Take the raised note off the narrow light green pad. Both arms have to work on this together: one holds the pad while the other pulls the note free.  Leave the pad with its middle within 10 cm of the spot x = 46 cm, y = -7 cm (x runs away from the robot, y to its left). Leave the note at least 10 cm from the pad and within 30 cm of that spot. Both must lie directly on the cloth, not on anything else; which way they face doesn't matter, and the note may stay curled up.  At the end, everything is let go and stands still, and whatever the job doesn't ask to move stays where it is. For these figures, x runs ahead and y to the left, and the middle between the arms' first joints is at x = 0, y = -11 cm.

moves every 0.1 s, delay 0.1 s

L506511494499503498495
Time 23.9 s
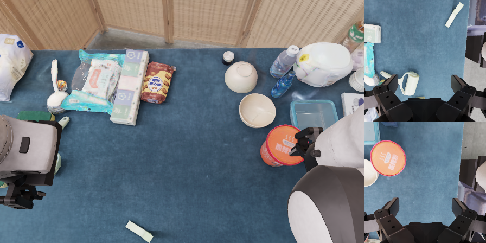C569 R560631267500600497502497400085e562544151 L435628270498600502498502400085e437543150

L513522488499505496495
L522540479498510492489
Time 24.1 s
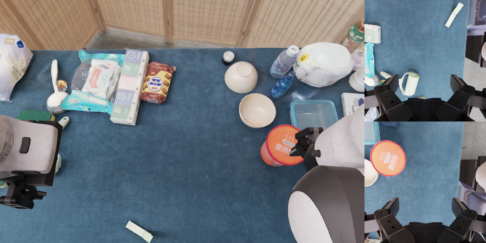C569 R560631267500600497502497400085e562544151 L435629269498600501497501400080e436543150

L529554473497512489492
L533563469497514487486
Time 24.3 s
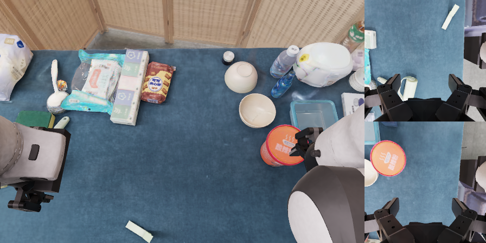C569 R560631267500600497502497400085e562544151 L438633267501600499493499400075e435543150

L534566467498515486491
L534568467498515486486
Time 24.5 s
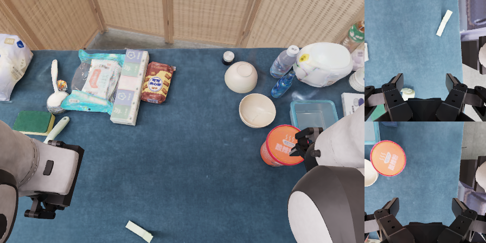C569 R560631267500600497502497400085e562544151 L444645261508600496484497401063e433543150

L534568468498515486492
L534569470498515486486
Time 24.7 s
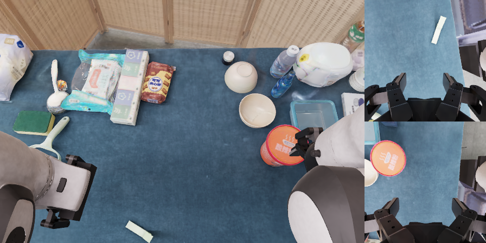C569 R560631267500600497502497400085e562544151 L448652258513599495478498402057e431543151

L533570471497515487492
L530569474497515487490
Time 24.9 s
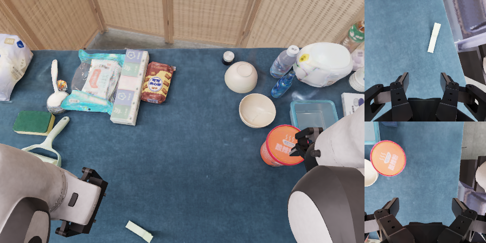C569 R560631267500600497502497400085e562544151 L453661253519598492470499405049e428542155

L528568476496514488500
L522562482496512491500
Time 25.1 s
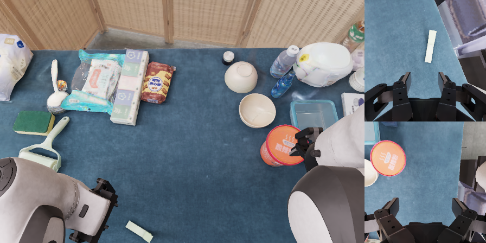C569 R560631267500600497502497400085e562544151 L459671249526596490463500407043e426539163

L516556486496511493500
L510546491497509496500
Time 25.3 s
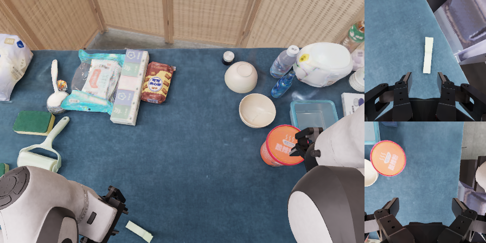C569 R560631267500600497502497400085e562544151 L463679246531594486457501410042e426537173

L505538495498507497500
L501524501499505499500
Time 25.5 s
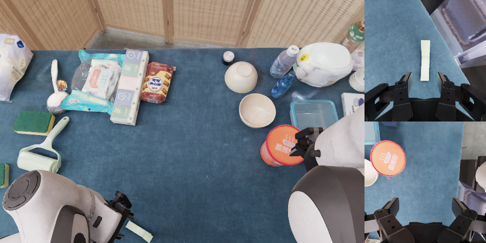C569 R560631267500600497502497400085e562544151 L466686243534593483453501412042e430536185

L499515504
L498508505
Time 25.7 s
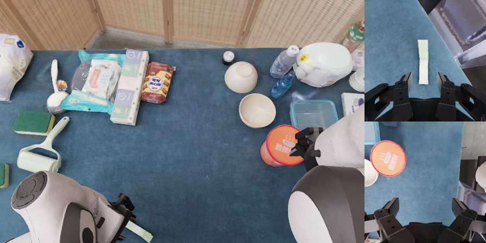C569 R560631267500600497502497400085e562544151 L466689243534592481451500413042e431536189

L499504505
L499503504
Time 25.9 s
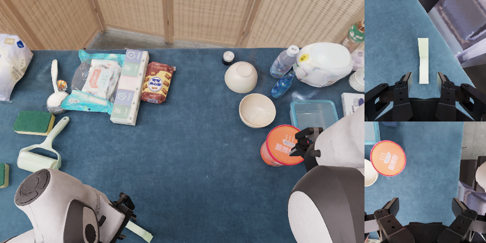C569 R560631267500600497502497400085e562544151 L466689243533592481450500413042e433536191

L499502503
L498502501
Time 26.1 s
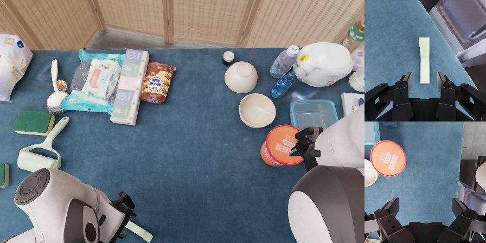C569 R560631267500600497502497400085e562544151 L466689244533592481450500413042e433536191

L499502501
hold
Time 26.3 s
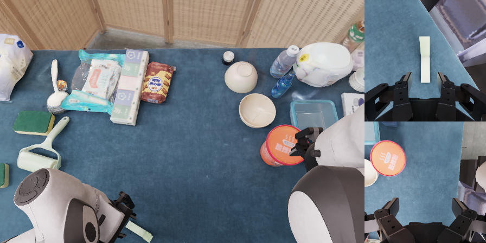C569 R560631267500600497502497400085e562544151 L466690244533592481450500413042e433536192

hold
hold
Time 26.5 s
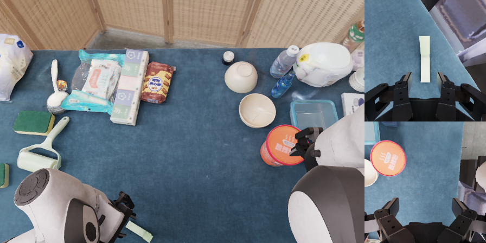C569 R560631267500600497502497400085e562544151 L465690244533592482450500413042e433536192

hold
hold
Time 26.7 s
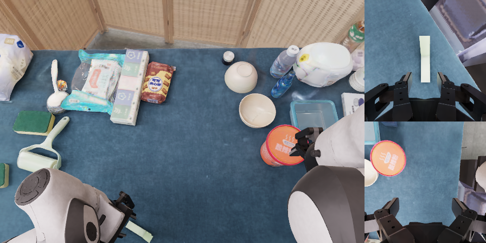C569 R560631267500600497502497400085e562544151 L466690244533593481450500413042e433536192

hold
L503508497
L506515495
L506516495
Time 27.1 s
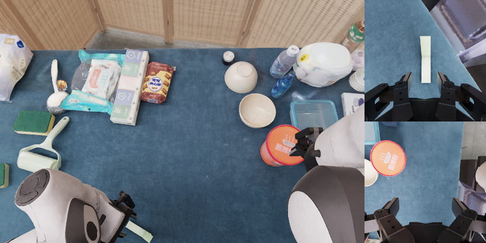C569 R560631267500600497502497400085e562544151 L466690244534592482451501413042e434536193

L504518495
L503517497
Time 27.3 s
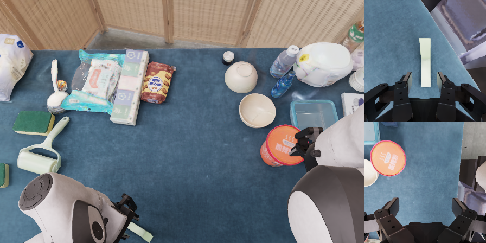C569 R560631267500600497502497400085e562544151 L468693243534592482451501413042e437536196

L503516499
L503514499
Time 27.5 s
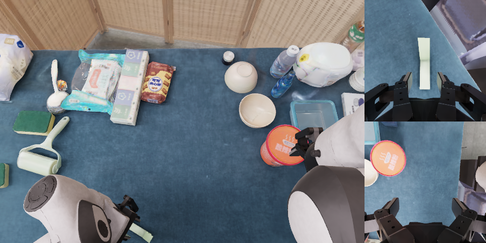C569 R560631267500600497502497400085e562544151 L468696242534592482451501413042e440537199

L503511500
L504510500
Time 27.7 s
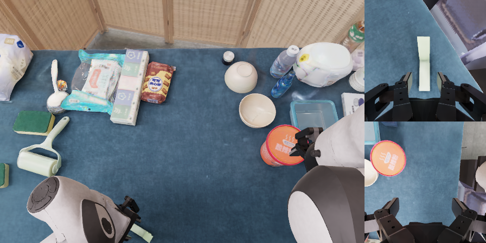C569 R560631267500600497502497400085e562544151 L468697242534592482451501413042e441537201

L504509499
L505510499
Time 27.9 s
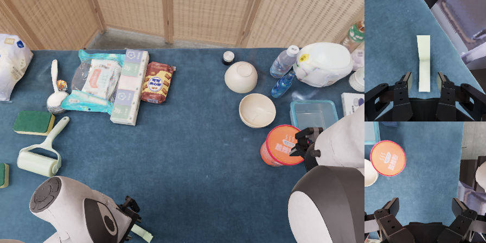C569 R560631267500600497502497400085e562544151 L468698242534592482451501413042e443538203

L505509498
L504507499
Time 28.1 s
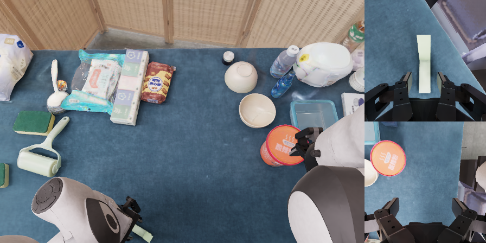C569 R560631267500600497502497400085e562544151 L469699242534592482451501413042e445538204

L503504499
L503502500
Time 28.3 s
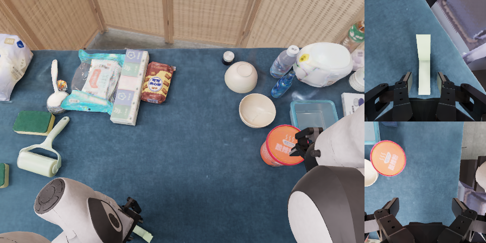C569 R560631267500600497502497400085e562544151 L469700242533592482451501413042e446539206

L503501500
L503500500
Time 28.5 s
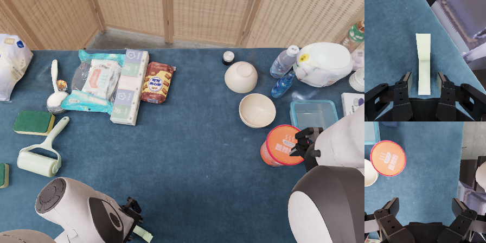C569 R560631267500600497502497400085e562544151 L469701242533593482451500413042e447539206

L503500499
L503500499
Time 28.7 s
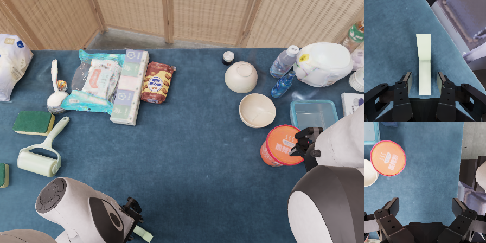C569 R560631267500600497502497400085e562544151 L469701242533593482450500413042e447539206

hold
hold
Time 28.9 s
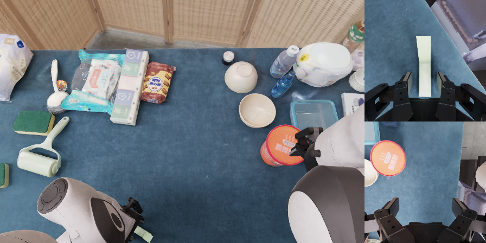C569 R560631267500600497502497400085e562544151 L470701241533593481450501413042e447539206

hold
hold
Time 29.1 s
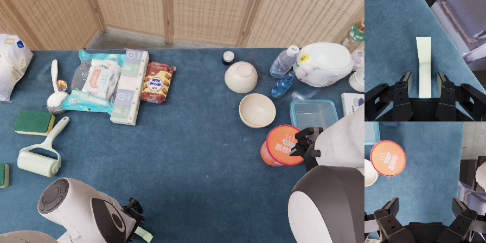C569 R560631267500600497502497400085e562544151 L470701241533593481450501413042e447539206

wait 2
L499500501500499500460
L499500501500500500460
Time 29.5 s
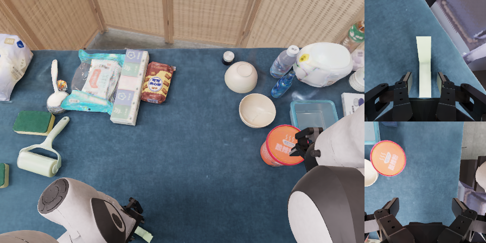C569 R560631267500600497502497400085e562544151 L470701242533593482450501413038e447539206

L500500500500500500462
L500500500500500500472
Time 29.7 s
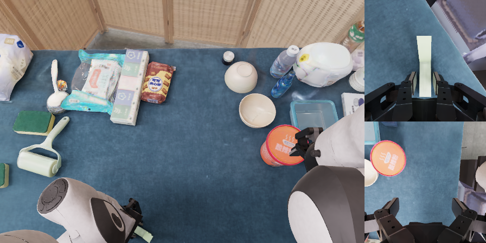C569 R560631267500600497502497400085e562544151 L470701242533593482450501413024e447539206

L500500500500500500481
L500500500500500500483
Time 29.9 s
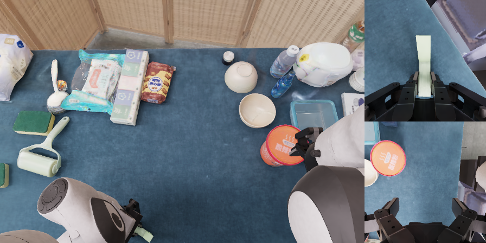C569 R560631267500600497502497400085e562544151 L470701242533593482450501413017e447539206

L500500500500500500483
L500500500500500500483
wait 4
L500497500
L500495500
L500489501
L500484503
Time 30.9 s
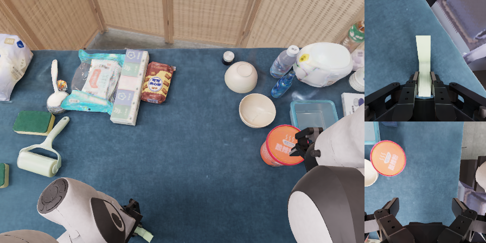C569 R560631267500600497502497400085e562544151 L470701242533593481450500413017e447539206

L501478506
L502474508
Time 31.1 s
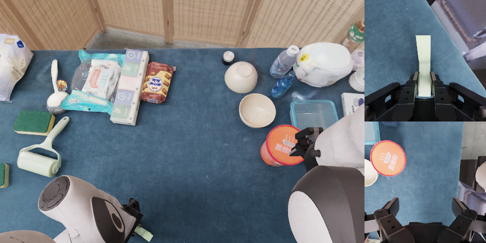C569 R560631267500600497502497400085e562544151 L469700243532593481450499413017e446539205

L502477504
L502482499
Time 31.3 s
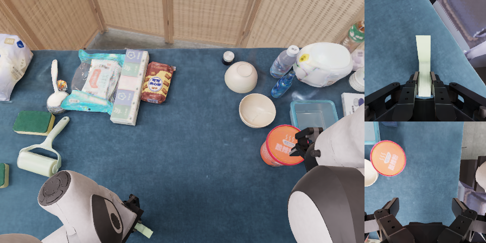C569 R560631267500600497502497400085e562544151 L469698245531593482450500413017e444538203

L501488493
L501491490
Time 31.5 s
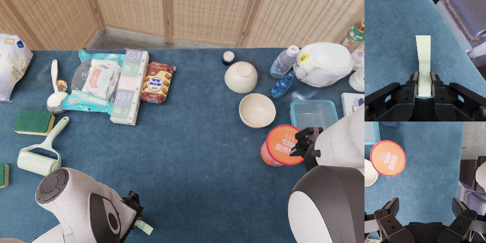C569 R560631267500600497502497400085e562544151 L470696247531593483451501413017e442537202

L500493490
L501493491
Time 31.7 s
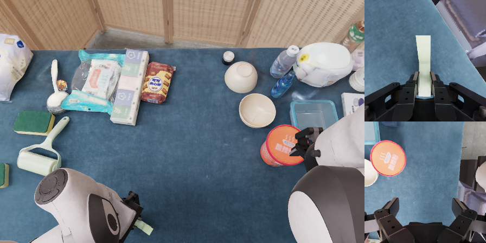C569 R560631267500600497502497400085e562544151 L470696246531593483450501413017e442537201

L501493492
L502494495
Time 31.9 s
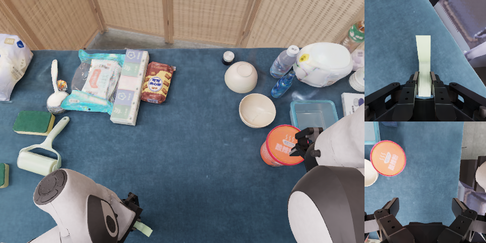C569 R560631267500600497502497400085e562544151 L469695245532593482450500413017e441537200

L502496497
L501498499
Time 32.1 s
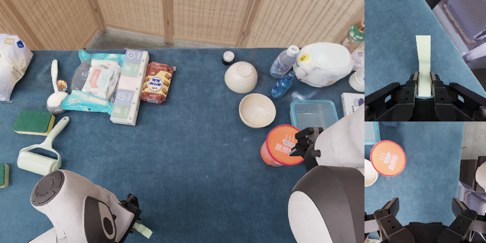C569 R560631267500600497502497400085e562544151 L470694244533593482450501413017e439537199

hold
hold
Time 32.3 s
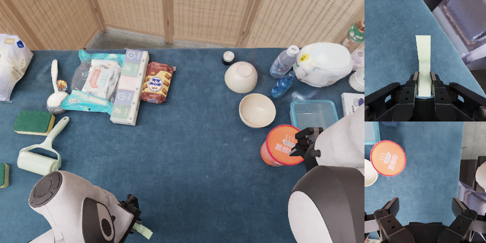C569 R560631267500600497502497400085e562544151 L470693244534592482451501413017e438537198

L500502501
L500502501
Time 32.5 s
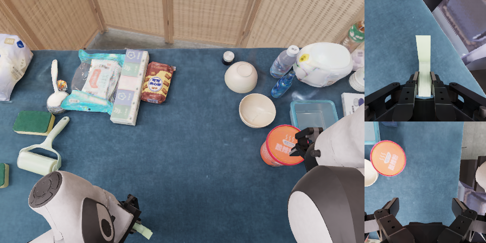C569 R560631267500600497502497400085e562544151 L470693244534592482451501413017e438537198

L500502501
L500502501
L500502501
L500502501
L500502501
R492505504502496502500 L501500510500499501490
R484510508504492503500 L501497520500497501490
R471518514507485506492 L503495535500495501490
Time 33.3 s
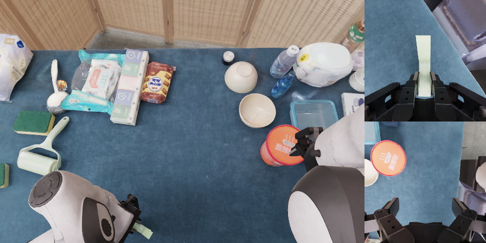C569 R559631268500600497503497400085e562544151 L470693245533593482451501413017e438537198

R460526517508480508492 L503494546500493500490
R454532519509477509488 L503495555499492500490
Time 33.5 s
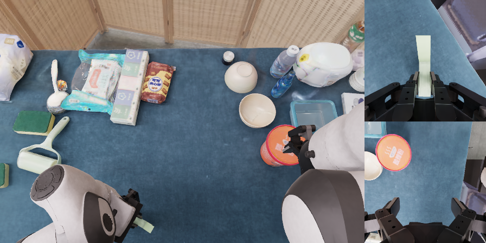C569 R556632270497600501509502400080e563544151 L471692249534593483453501412017e439537199

R453536520509476510494 L503497559499491500490
R453537521509476510490 L503500561499491500490
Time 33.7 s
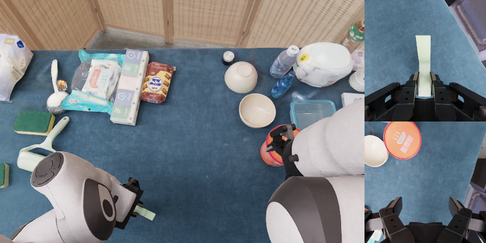C569 R549636273493600506521507402073e566543153 L471690257535593485457502410017e440537201

R454537521509476510495 L503503562499491501490
R454537521509475510491 L504506562498491501490
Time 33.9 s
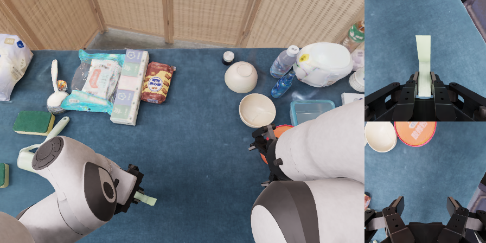C569 R542640276487599510532514406067e568542157 L472689265536593487462502408017e442538205

R454537521509475510495 L505508562498491501490
R454538521509475510489 L505512562498491500490
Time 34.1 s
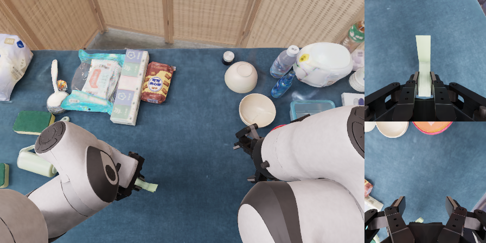C569 R535645279481597513542520412063e570540162 L472689274536593489466502406017e445540209

R455540521509476509494 L505516562499491500490
R457541521510476509489 L505522555499493500490
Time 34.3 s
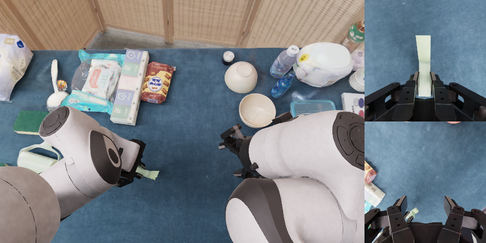C569 R528649281474595515551527419057e571538169 L473690282536593490470501405017e447542214

R458542521510476508495 L507527547499496499490
R459543521510476507490 L507530533
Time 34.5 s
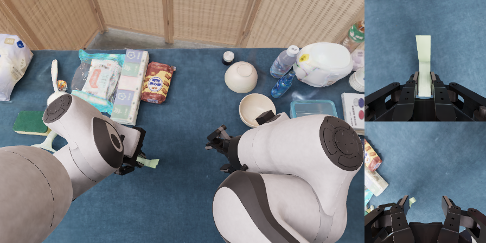C569 R521654284466592517559535427051e572537178 L472692290536593491473501404017e450545220

R460543522511476506495 L508531523
R460543524512476505491 L507525514
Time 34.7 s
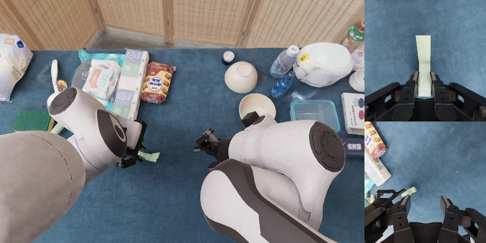C569 R514659285458589516564542436046e570536187 L472695294535593491475500403017e453548224

R461544526513476505500 L507518509
R463545526513476504500 L506510507
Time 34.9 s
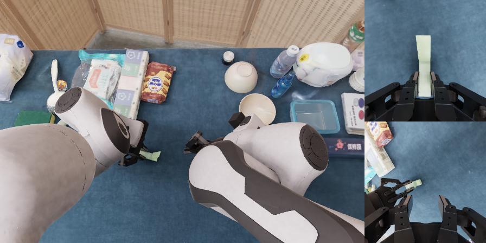C569 R508664286452586516569548446042e565536195 L473699296535593490475499403017e455550228

R463546525512476504500e424517552 L506504506
R467543523511478504500 L506502506
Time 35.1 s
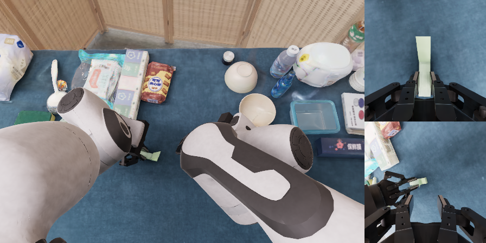C569 R502669288447583515572554457040e557537201 L473701296535593490475499403017e455551229

R472540521509481503500 L506502505
R478533516507485502500 L504502503
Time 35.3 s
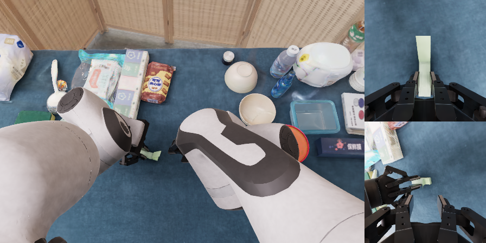C569 R498675290443581514574558467040e549539207 L473701297536593490475500403017e455552229

R482527513505489502500 L502502502
R488518510504493502500 L501501501
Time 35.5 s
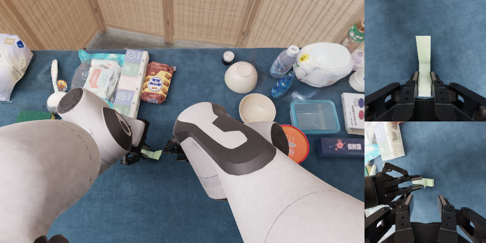C569 R495679292441580512576560475040e543541211 L474701297537593491474500403017e455552230

R492512507502496502500
R495507505501497501500
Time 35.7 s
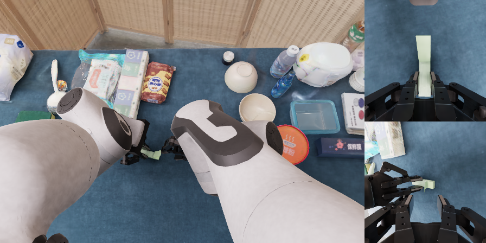C569 R493681293440579512576561478040e540543213 L474701297537592491474501403017e455552230

R496504504
R497503503
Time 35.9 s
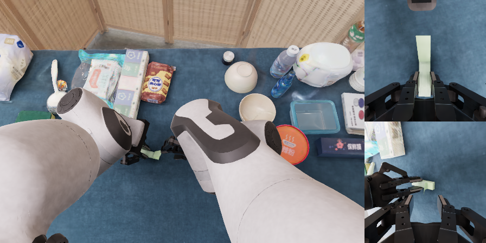C569 R493682293440579512577561479040e539543213 L474701297537592491474501403017e455552230

R497504502
R498505502
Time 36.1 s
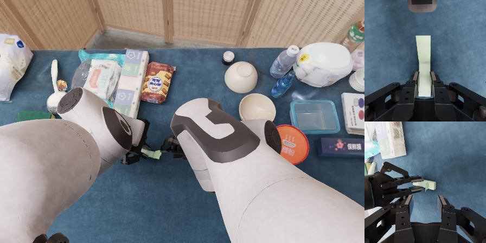C569 R493681293440579511576561480040e539543213 L474701297537592491474501403017e455552230

R499504501
R499503501
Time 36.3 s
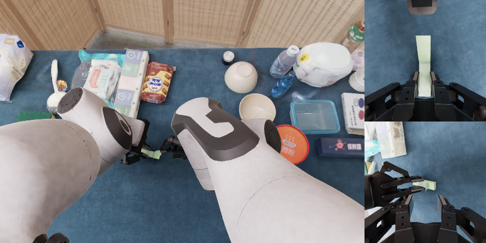C569 R493682293439579511576561480040e538544214 L474701297537592491474501403017e455552230

hold
hold
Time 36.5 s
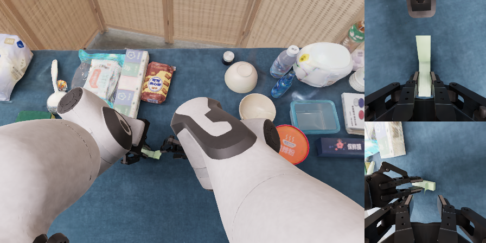C569 R492683294440579511577561480040e538544214 L474701297537592491474501403017e455552230

hold
hold
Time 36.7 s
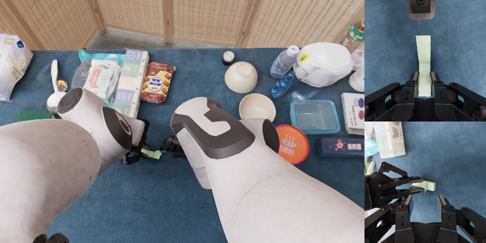C569 R492683294440579511577561480040e537544215 L474701297537592491474501403017e455552230

hold
R495505501
R490510501
R490511501
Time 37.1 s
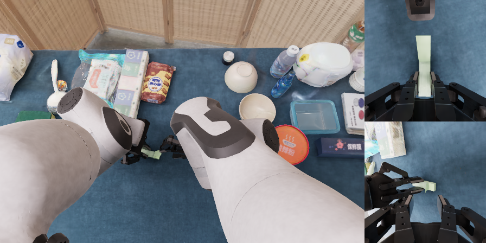C569 R492683294439579511576562480040e537544215 L474701297537592491474501403017e455552230

R490515502
R491515503
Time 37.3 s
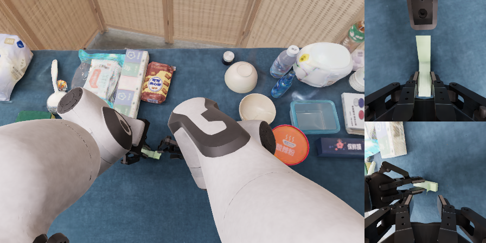C569 R490684294439578511576562480040e536545215 L474701297537592491474501403017e455552230

R492514503500501499500
R493513503
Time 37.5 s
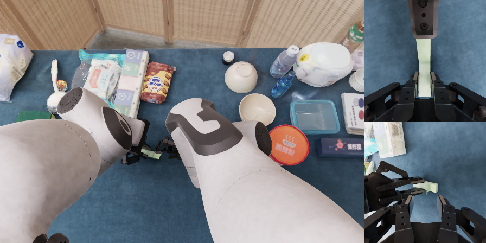C569 R489686294439578511576562480040e534546216 L474701297537592491474501403017e455552230

R495510502
R495509502
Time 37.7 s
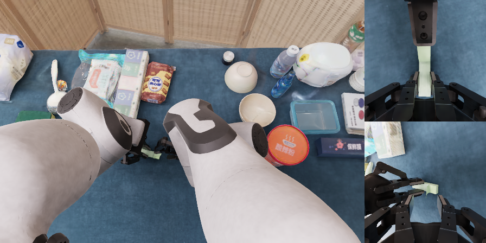C569 R488688294439578511576562479040e532547217 L474701297537592491474501403017e455552230

R495508502
R494508502
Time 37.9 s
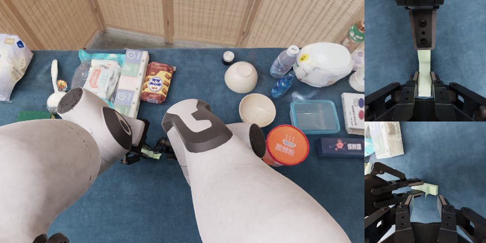C569 R487689294439579512576562479040e531548218 L474701297537592491474501403017e455552230

R494507502
R496506501
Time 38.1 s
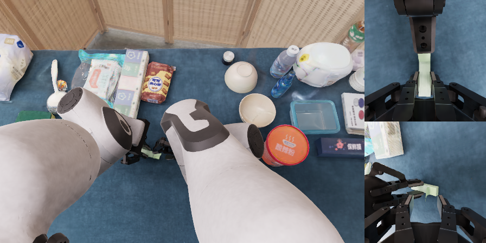C569 R486690295439579512576562479040e530549218 L474701297537592491474501403017e455552230

R498504501
R499502501
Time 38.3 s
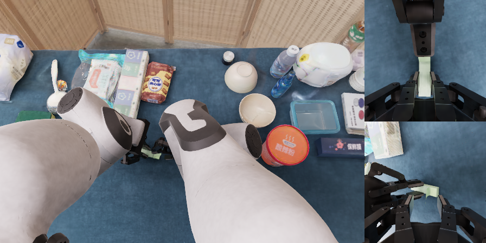C569 R486690295439579512576562479040e529549219 L474701297537592491474501403017e455552230

hold
hold
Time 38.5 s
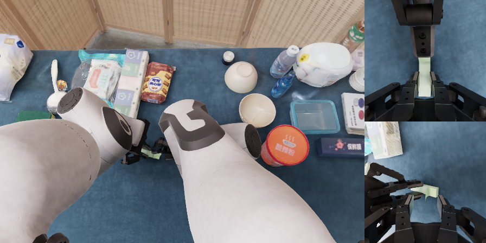C569 R486691295439579512576562479040e529549219 L474701297537592491474501403017e455552230

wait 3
R500501499500500500460
R500500499500500500460
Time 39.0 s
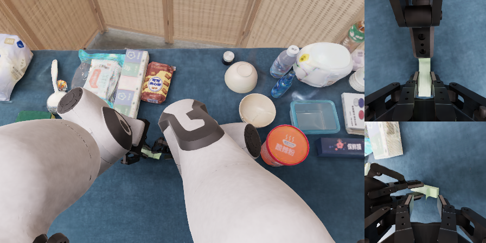C569 R485691295439579512576562479039e529550219 L474701297537592491474501403017e455552230

R500500500500500500463
R500500500500500500472
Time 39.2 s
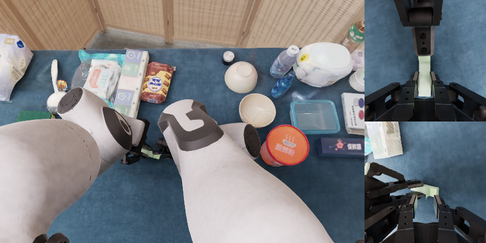C569 R485691295439579511576562479024e529550219 L474701297537592491474501403017e455552230

R501500500500500500480
R501500500500500500489
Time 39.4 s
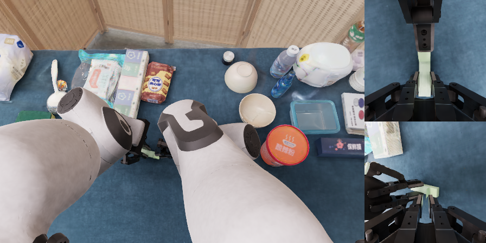C569 R485691295439579511576561480007e529550219 L474701297537592491474501403017e455552230

hold
hold
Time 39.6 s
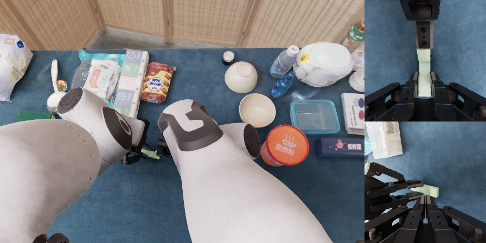C569 R485691295440579511576561480001e528550219 L474701297537592491474501403017e455552230

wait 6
R501499500
R502497499
R503495499
R504493498
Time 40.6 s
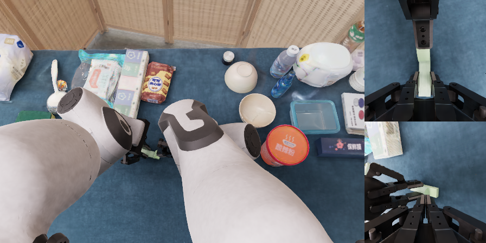C569 R486691295439579512576562479001e528550219 L474701297537592491474501403017e455552230

R506491497
R508488496
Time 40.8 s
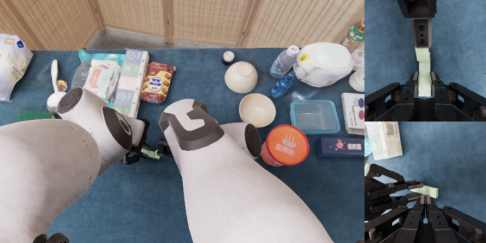C569 R486691295440579512576561479001e529550219 L474701297537592491474501403017e455552230

R510483494
R511480492
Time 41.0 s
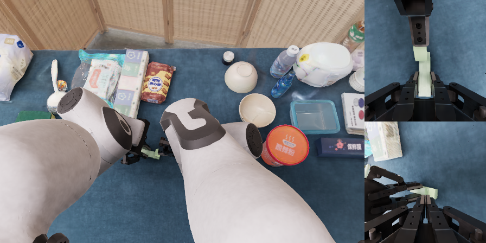C569 R487690296440579512576561479001e529549219 L474701297537592491474501403017e455552230

R510480490
R509481490
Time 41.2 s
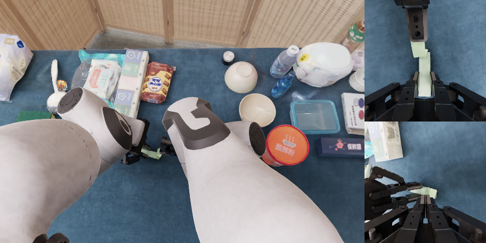C569 R488689296440579512576562480001e530548218 L474701297537592491474501403017e455552230

R509482489
R509483489
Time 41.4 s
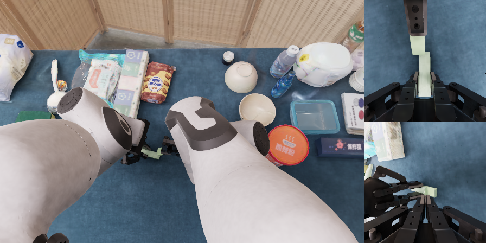C569 R489687296439578513576562481001e532547217 L474701297537592491474501403017e455552230

R509484490
R509484491
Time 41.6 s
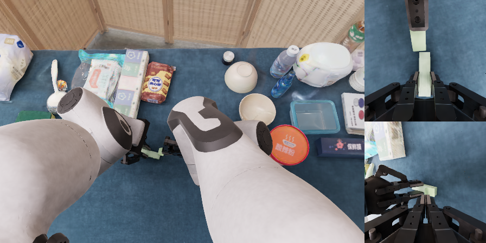C569 R490686295439578512576562481001e533546217 L474701297537592491474501403017e455552230

R507487492
R506489492
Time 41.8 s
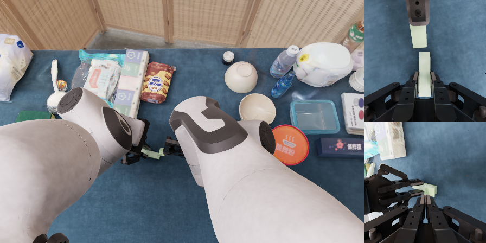C569 R491685295439578512576562481001e535546216 L474701297537592491474501403017e455552230

R505492493
R504493493
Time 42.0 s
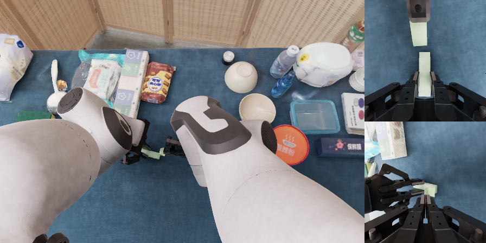C569 R491684295438578512575563481001e535545216 L474701297537592491474501403017e455552230

R504494494
R504494494
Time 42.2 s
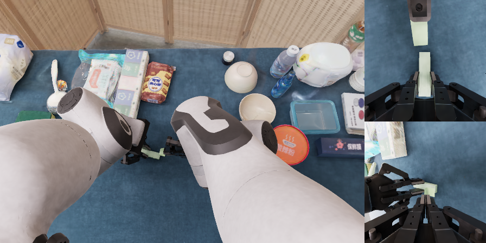C569 R491684294438578512576563481001e536545215 L474701297537592491474501403017e455552230

R504494495
R502495497
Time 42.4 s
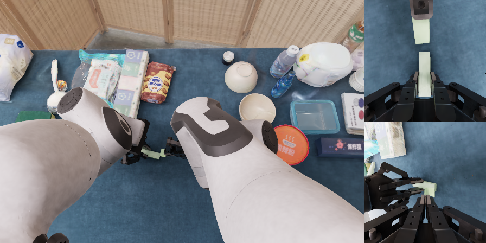C569 R492683294439578511576562480001e537545215 L474701297537592491474501403017e455552230

R501496498
hold
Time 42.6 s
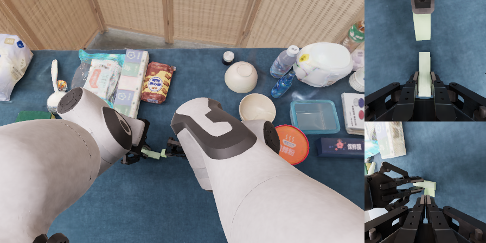C569 R492682293439579511576562480001e538544214 L474701297537592491474501403017e455552230

hold
R499503500
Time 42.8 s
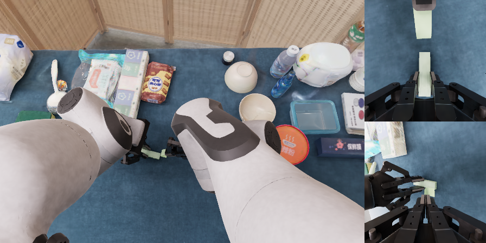C569 R492682293439579512576562479001e539543214 L474701297537592491474501403017e455552230

R500503500
R500503501
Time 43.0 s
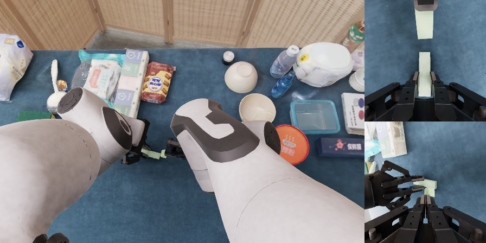C569 R492682293439579511576562480001e539543213 L474701297537592491474501403017e455552230

R501502502
R501502502
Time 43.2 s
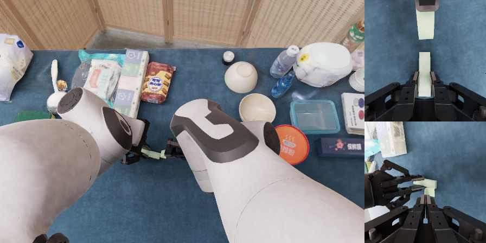C569 R492682293439579511576562480001e539543213 L474701297537592491474501403017e455552230

R501502502
R500502502
R500502502
R499502502
R499502502
R499502502
R499501502
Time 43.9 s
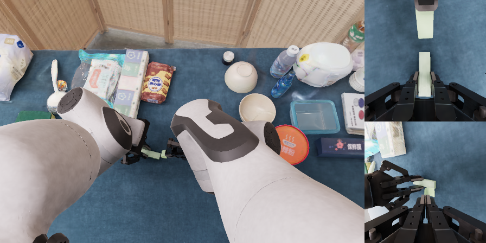C569 R492682293440579511576561479001e538543214 L474701297537592491474501403017e455552230

R499500502
R499500502
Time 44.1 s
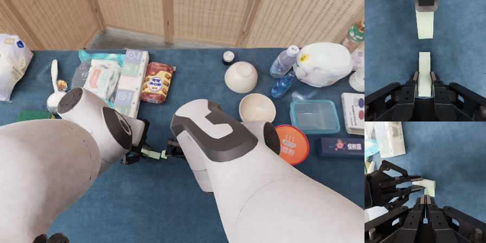C569 R492682293440579511576561479001e538544214 L474701297537592491474501403017e455552230

hold
hold
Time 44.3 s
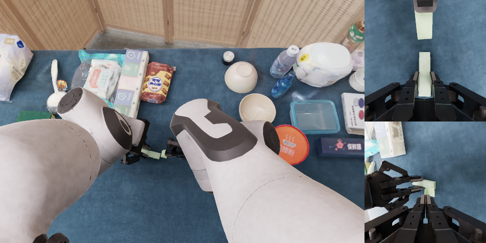C569 R492682293440579511576561480001e538544214 L474701297537592491474501403017e455552230

hold
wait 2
R507497498 L499501500500500501525
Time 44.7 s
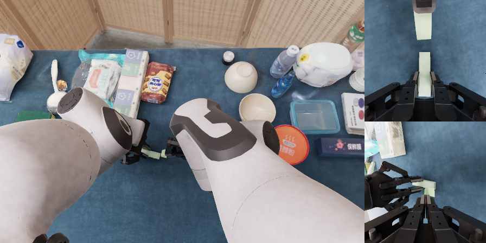C569 R492682293440579511576561480001e538544214 L474701297537592491474501403017e455552230

R515495495 L499500500500500501525
R528493491 L499500500500500501525
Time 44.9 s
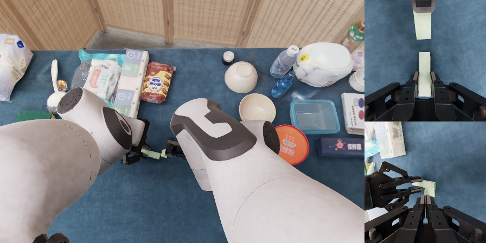C569 R493682293440579512576561479001e538544214 L474701297537592491474501403022e455552230

R539491486 L499500500500500501516
R547491481 L496493500500500500507
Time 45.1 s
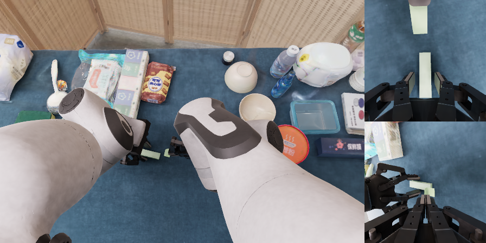C569 R498683294441580512577560478001e540543214 L474702297537593491474501403042e456552230

R550490477501498502499 L494486502
R538490478501498503499 L494485502
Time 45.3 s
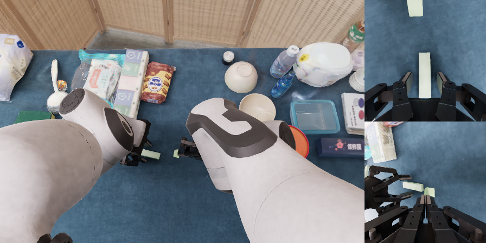C569 R503683293442581512578559478001e542543214 L474701297536593491474501403042e456552230

R534496477501497504499 L490475503
R533503476500497504499 L487465504
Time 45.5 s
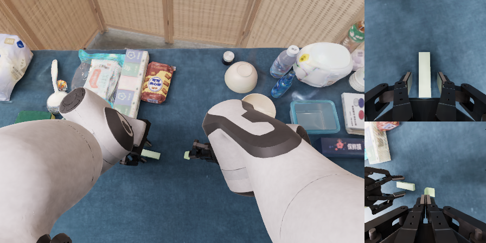C569 R510683292442581513577559478001e545541213 L474701297536593490474500403042e455552230

R526505478500497503499 L490463504
R521512481500497503499 L491451502500499497500
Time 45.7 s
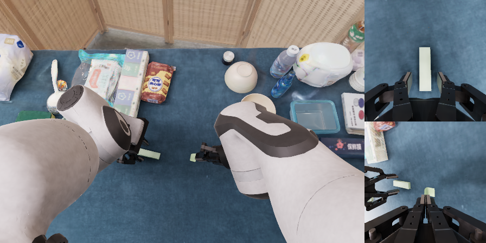C569 R515684290442580513577560478001e547541213 L471700299534594491474500403042e455551229

R515517484500497503499 L491444499499500496500
R509516488500497502499 L492448495499500496500
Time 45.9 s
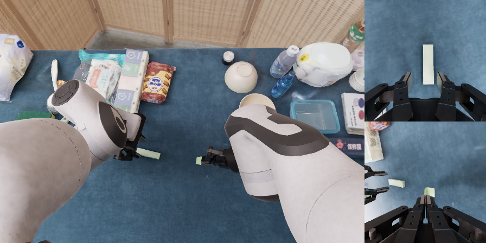C569 R519686288441580513577560478001e548541214 L470696300533594492474501403042e453550227

R507520491 L491447494499500496500
R504522493 L491449492499500496500
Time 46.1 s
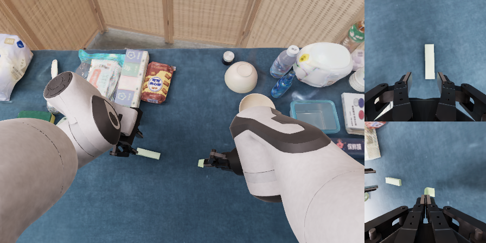C569 R520688287441579512577561479001e547542215 L468690302533594492474501403042e451547224

R501518496 L492453491498500496500
R500514498 L493456491499500496500
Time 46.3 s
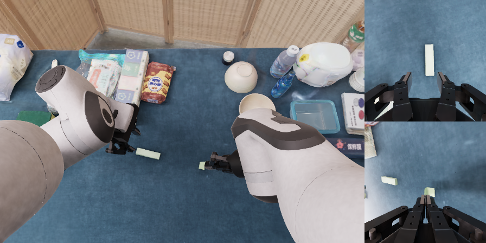C569 R521691285441580512577560479001e545543217 L467685302533594492474501403042e449545221

R499508500 L495466490499500496500
R498504501 L497474489499500496500
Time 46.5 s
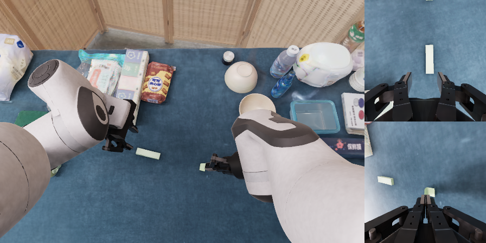C569 R522693285441580511577560479001e543544218 L466681303534594492475501403042e447544219

R497501500 L498481488498500497500
R497500500 L498484488498500497500
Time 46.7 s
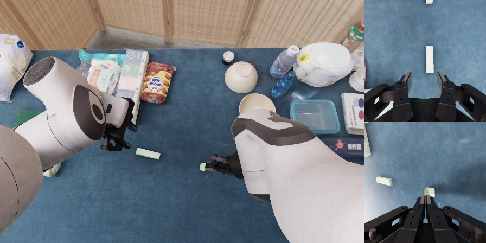C569 R522693285441580511577560479001e543544219 L466679303534594493475502403042e446543218

R497499499501499502533 L498485489498501497500
R498499499501499502533 L498484490498501497500
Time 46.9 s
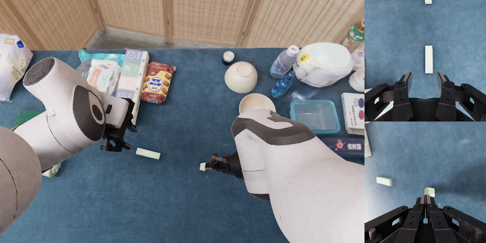C569 R522693285441580511577560479003e543545219 L466679302534594492475501403042e446543217

R499499499501499502530 L498485492
R500500499501500501522 L498488495
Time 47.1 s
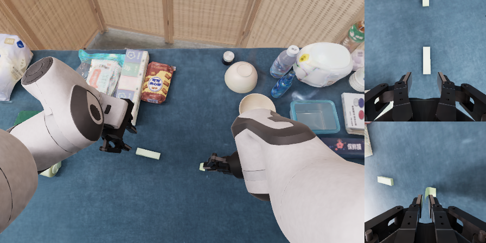C569 R521693285440579511577561479016e543545219 L466678301535593491474500403042e445542216

R506493498500500501516 L499492497
R511486496500500500507 L499497498
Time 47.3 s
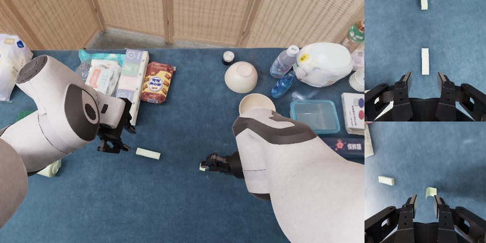C569 R521693286440579512576561480031e543545219 L466675300536593491474500403042e444542215

R517473494
R520461492 L500503501
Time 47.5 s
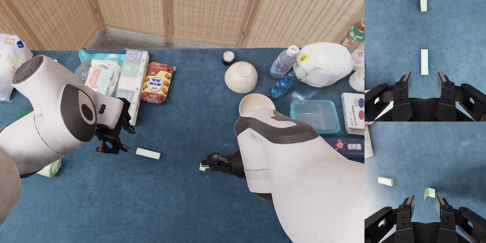C569 R523693286440579512577561480036e544544219 L465674299537592491474501403042e443541213

R516462492 L500504502
R513459491500502502506 L501503503
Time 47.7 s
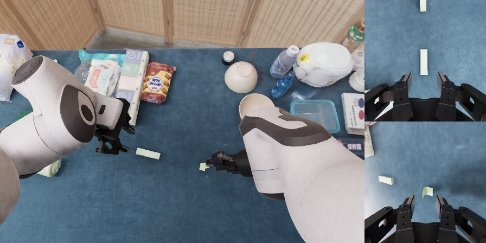C569 R526689286440579511577561481035e547543217 L465674299537592491474500403042e443541213

R510462490500502501506 L501503503
R509466489499502500505 L501503503
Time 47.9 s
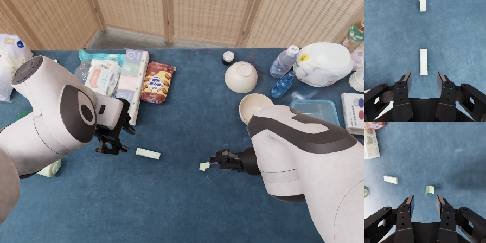C569 R528685286439579511576562481039e553540213 L465675299537592491474500403042e443541213

R508469490 L501503503
R505476491 L501503503
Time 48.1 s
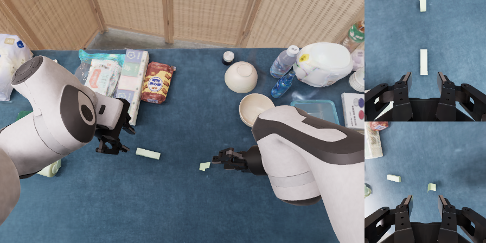C569 R529681285439579511576562481042e558539208 L465675299537592491474500403042e443541213

R505480492 L501503503
R504483492 L500502503
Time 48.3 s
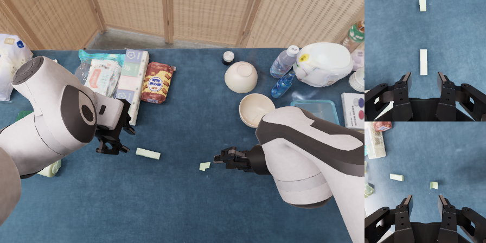C569 R530677285439578511576562481042e561538205 L465675299537592490474500403042e443541214

R505485493 L500501504
R505485494 L500500503
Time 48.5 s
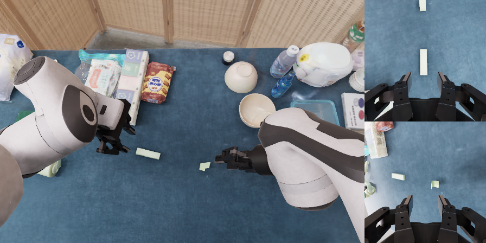C569 R530676285438578511576562481042e564537203 L465675299537593490474500403042e443541214

R505485494 L500500502
R505485495
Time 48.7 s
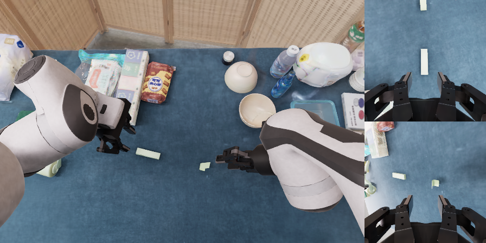C569 R531674284438578511576562480042e565537202 L465675300536593490474500403042e443541214

R504487495
R502490495
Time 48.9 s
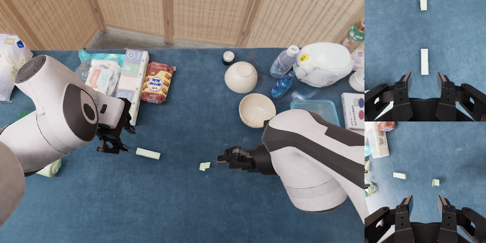C569 R531673284438578511576562480042e567537200 L466675300536593490474500403042e444541214

R502493495
R501495495
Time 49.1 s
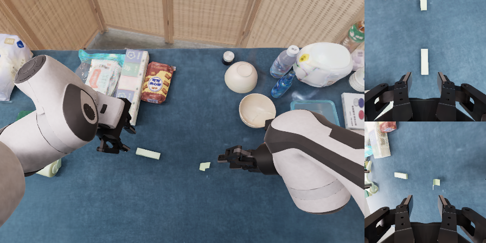C569 R531672284438578511575563480042e568537199 L465675300536593490474500403042e444541214

R502496496
R502496496
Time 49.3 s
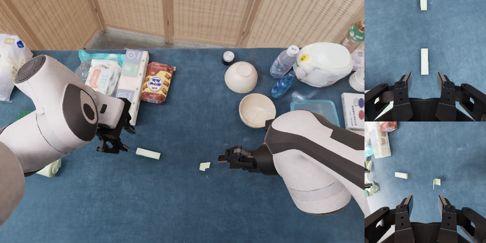C569 R531672284438578511575563480042e569537198 L465675300536593490474500403042e443541214

R500496497
R499496497e502499493
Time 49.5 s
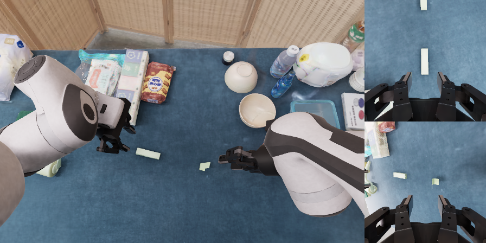C569 R532672284439579511576562480042e569537197 L465675300536593490474500403042e443541214

R499497498
hold
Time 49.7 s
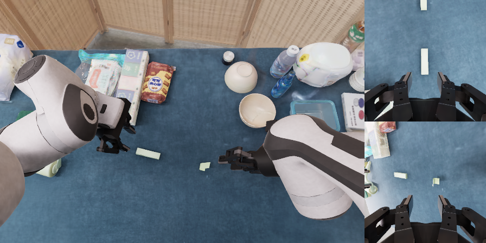C569 R531671283439579512576562480042e570537196 L465675300536593490474500403042e443541214

R501501500
R501502501
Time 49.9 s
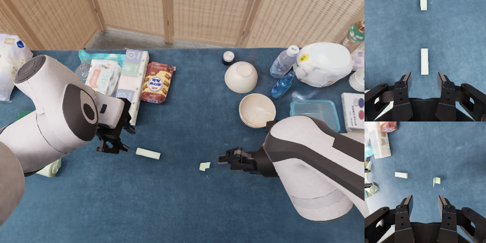C569 R531670283439579512576562479042e570537195 L465675300536593490474500403042e443541214

R501502501
R500502501
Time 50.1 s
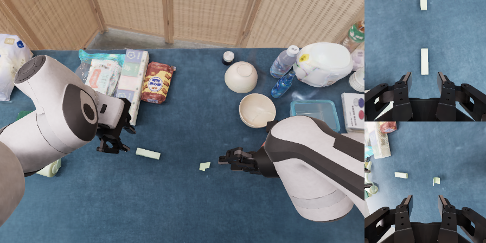C569 R532670283439579512576562479042e570537195 L465675300536593490474500403042e443541214

R500502501
R500502501
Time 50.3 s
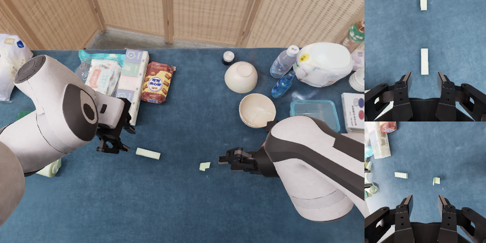C569 R532670283439579512576562479042e570537195 L465675300536593490474500403042e443541214

R500503501
R501503501
R500502501
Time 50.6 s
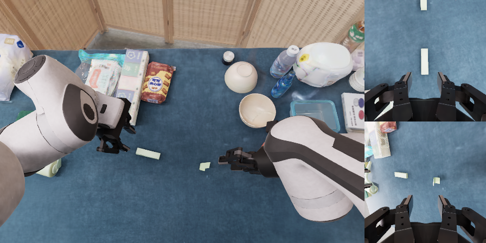C569 R532670283440579512576562479042e570537195 L465675300536593490474500403042e443541214

hold
R500500502
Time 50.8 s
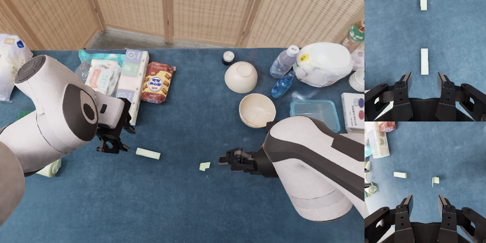C569 R532671283440579512576561479042e570537195 L465675300536593490474500403042e443541214

R500499502
R499499503
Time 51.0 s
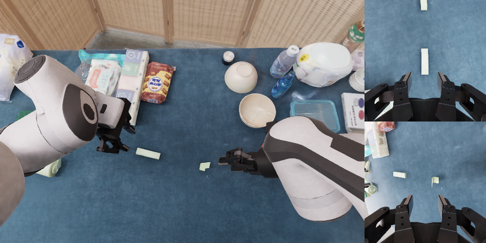C569 R532671282440579512576561479042e570537196 L465675300536593490474500403042e443541214

R499499502
hold
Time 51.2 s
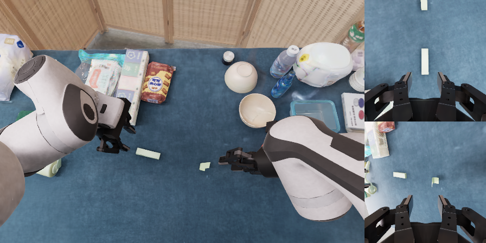C569 R532671283440579512576561479042e570537196 L465675300536593490474500403042e443541214

hold
hold
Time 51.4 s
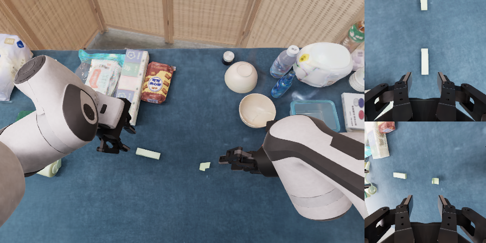C569 R532671283440579512577561479042e570537196 L465675300536593490474500403042e443541214

hold
hold
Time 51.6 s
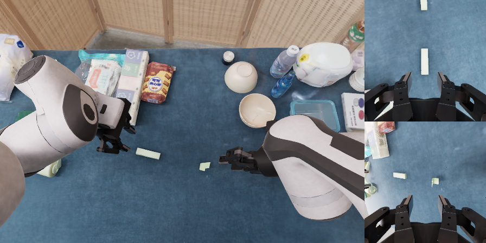C569 R532671283440579512577561479042e570537196 L465676300536593490474500403042e443541214

done
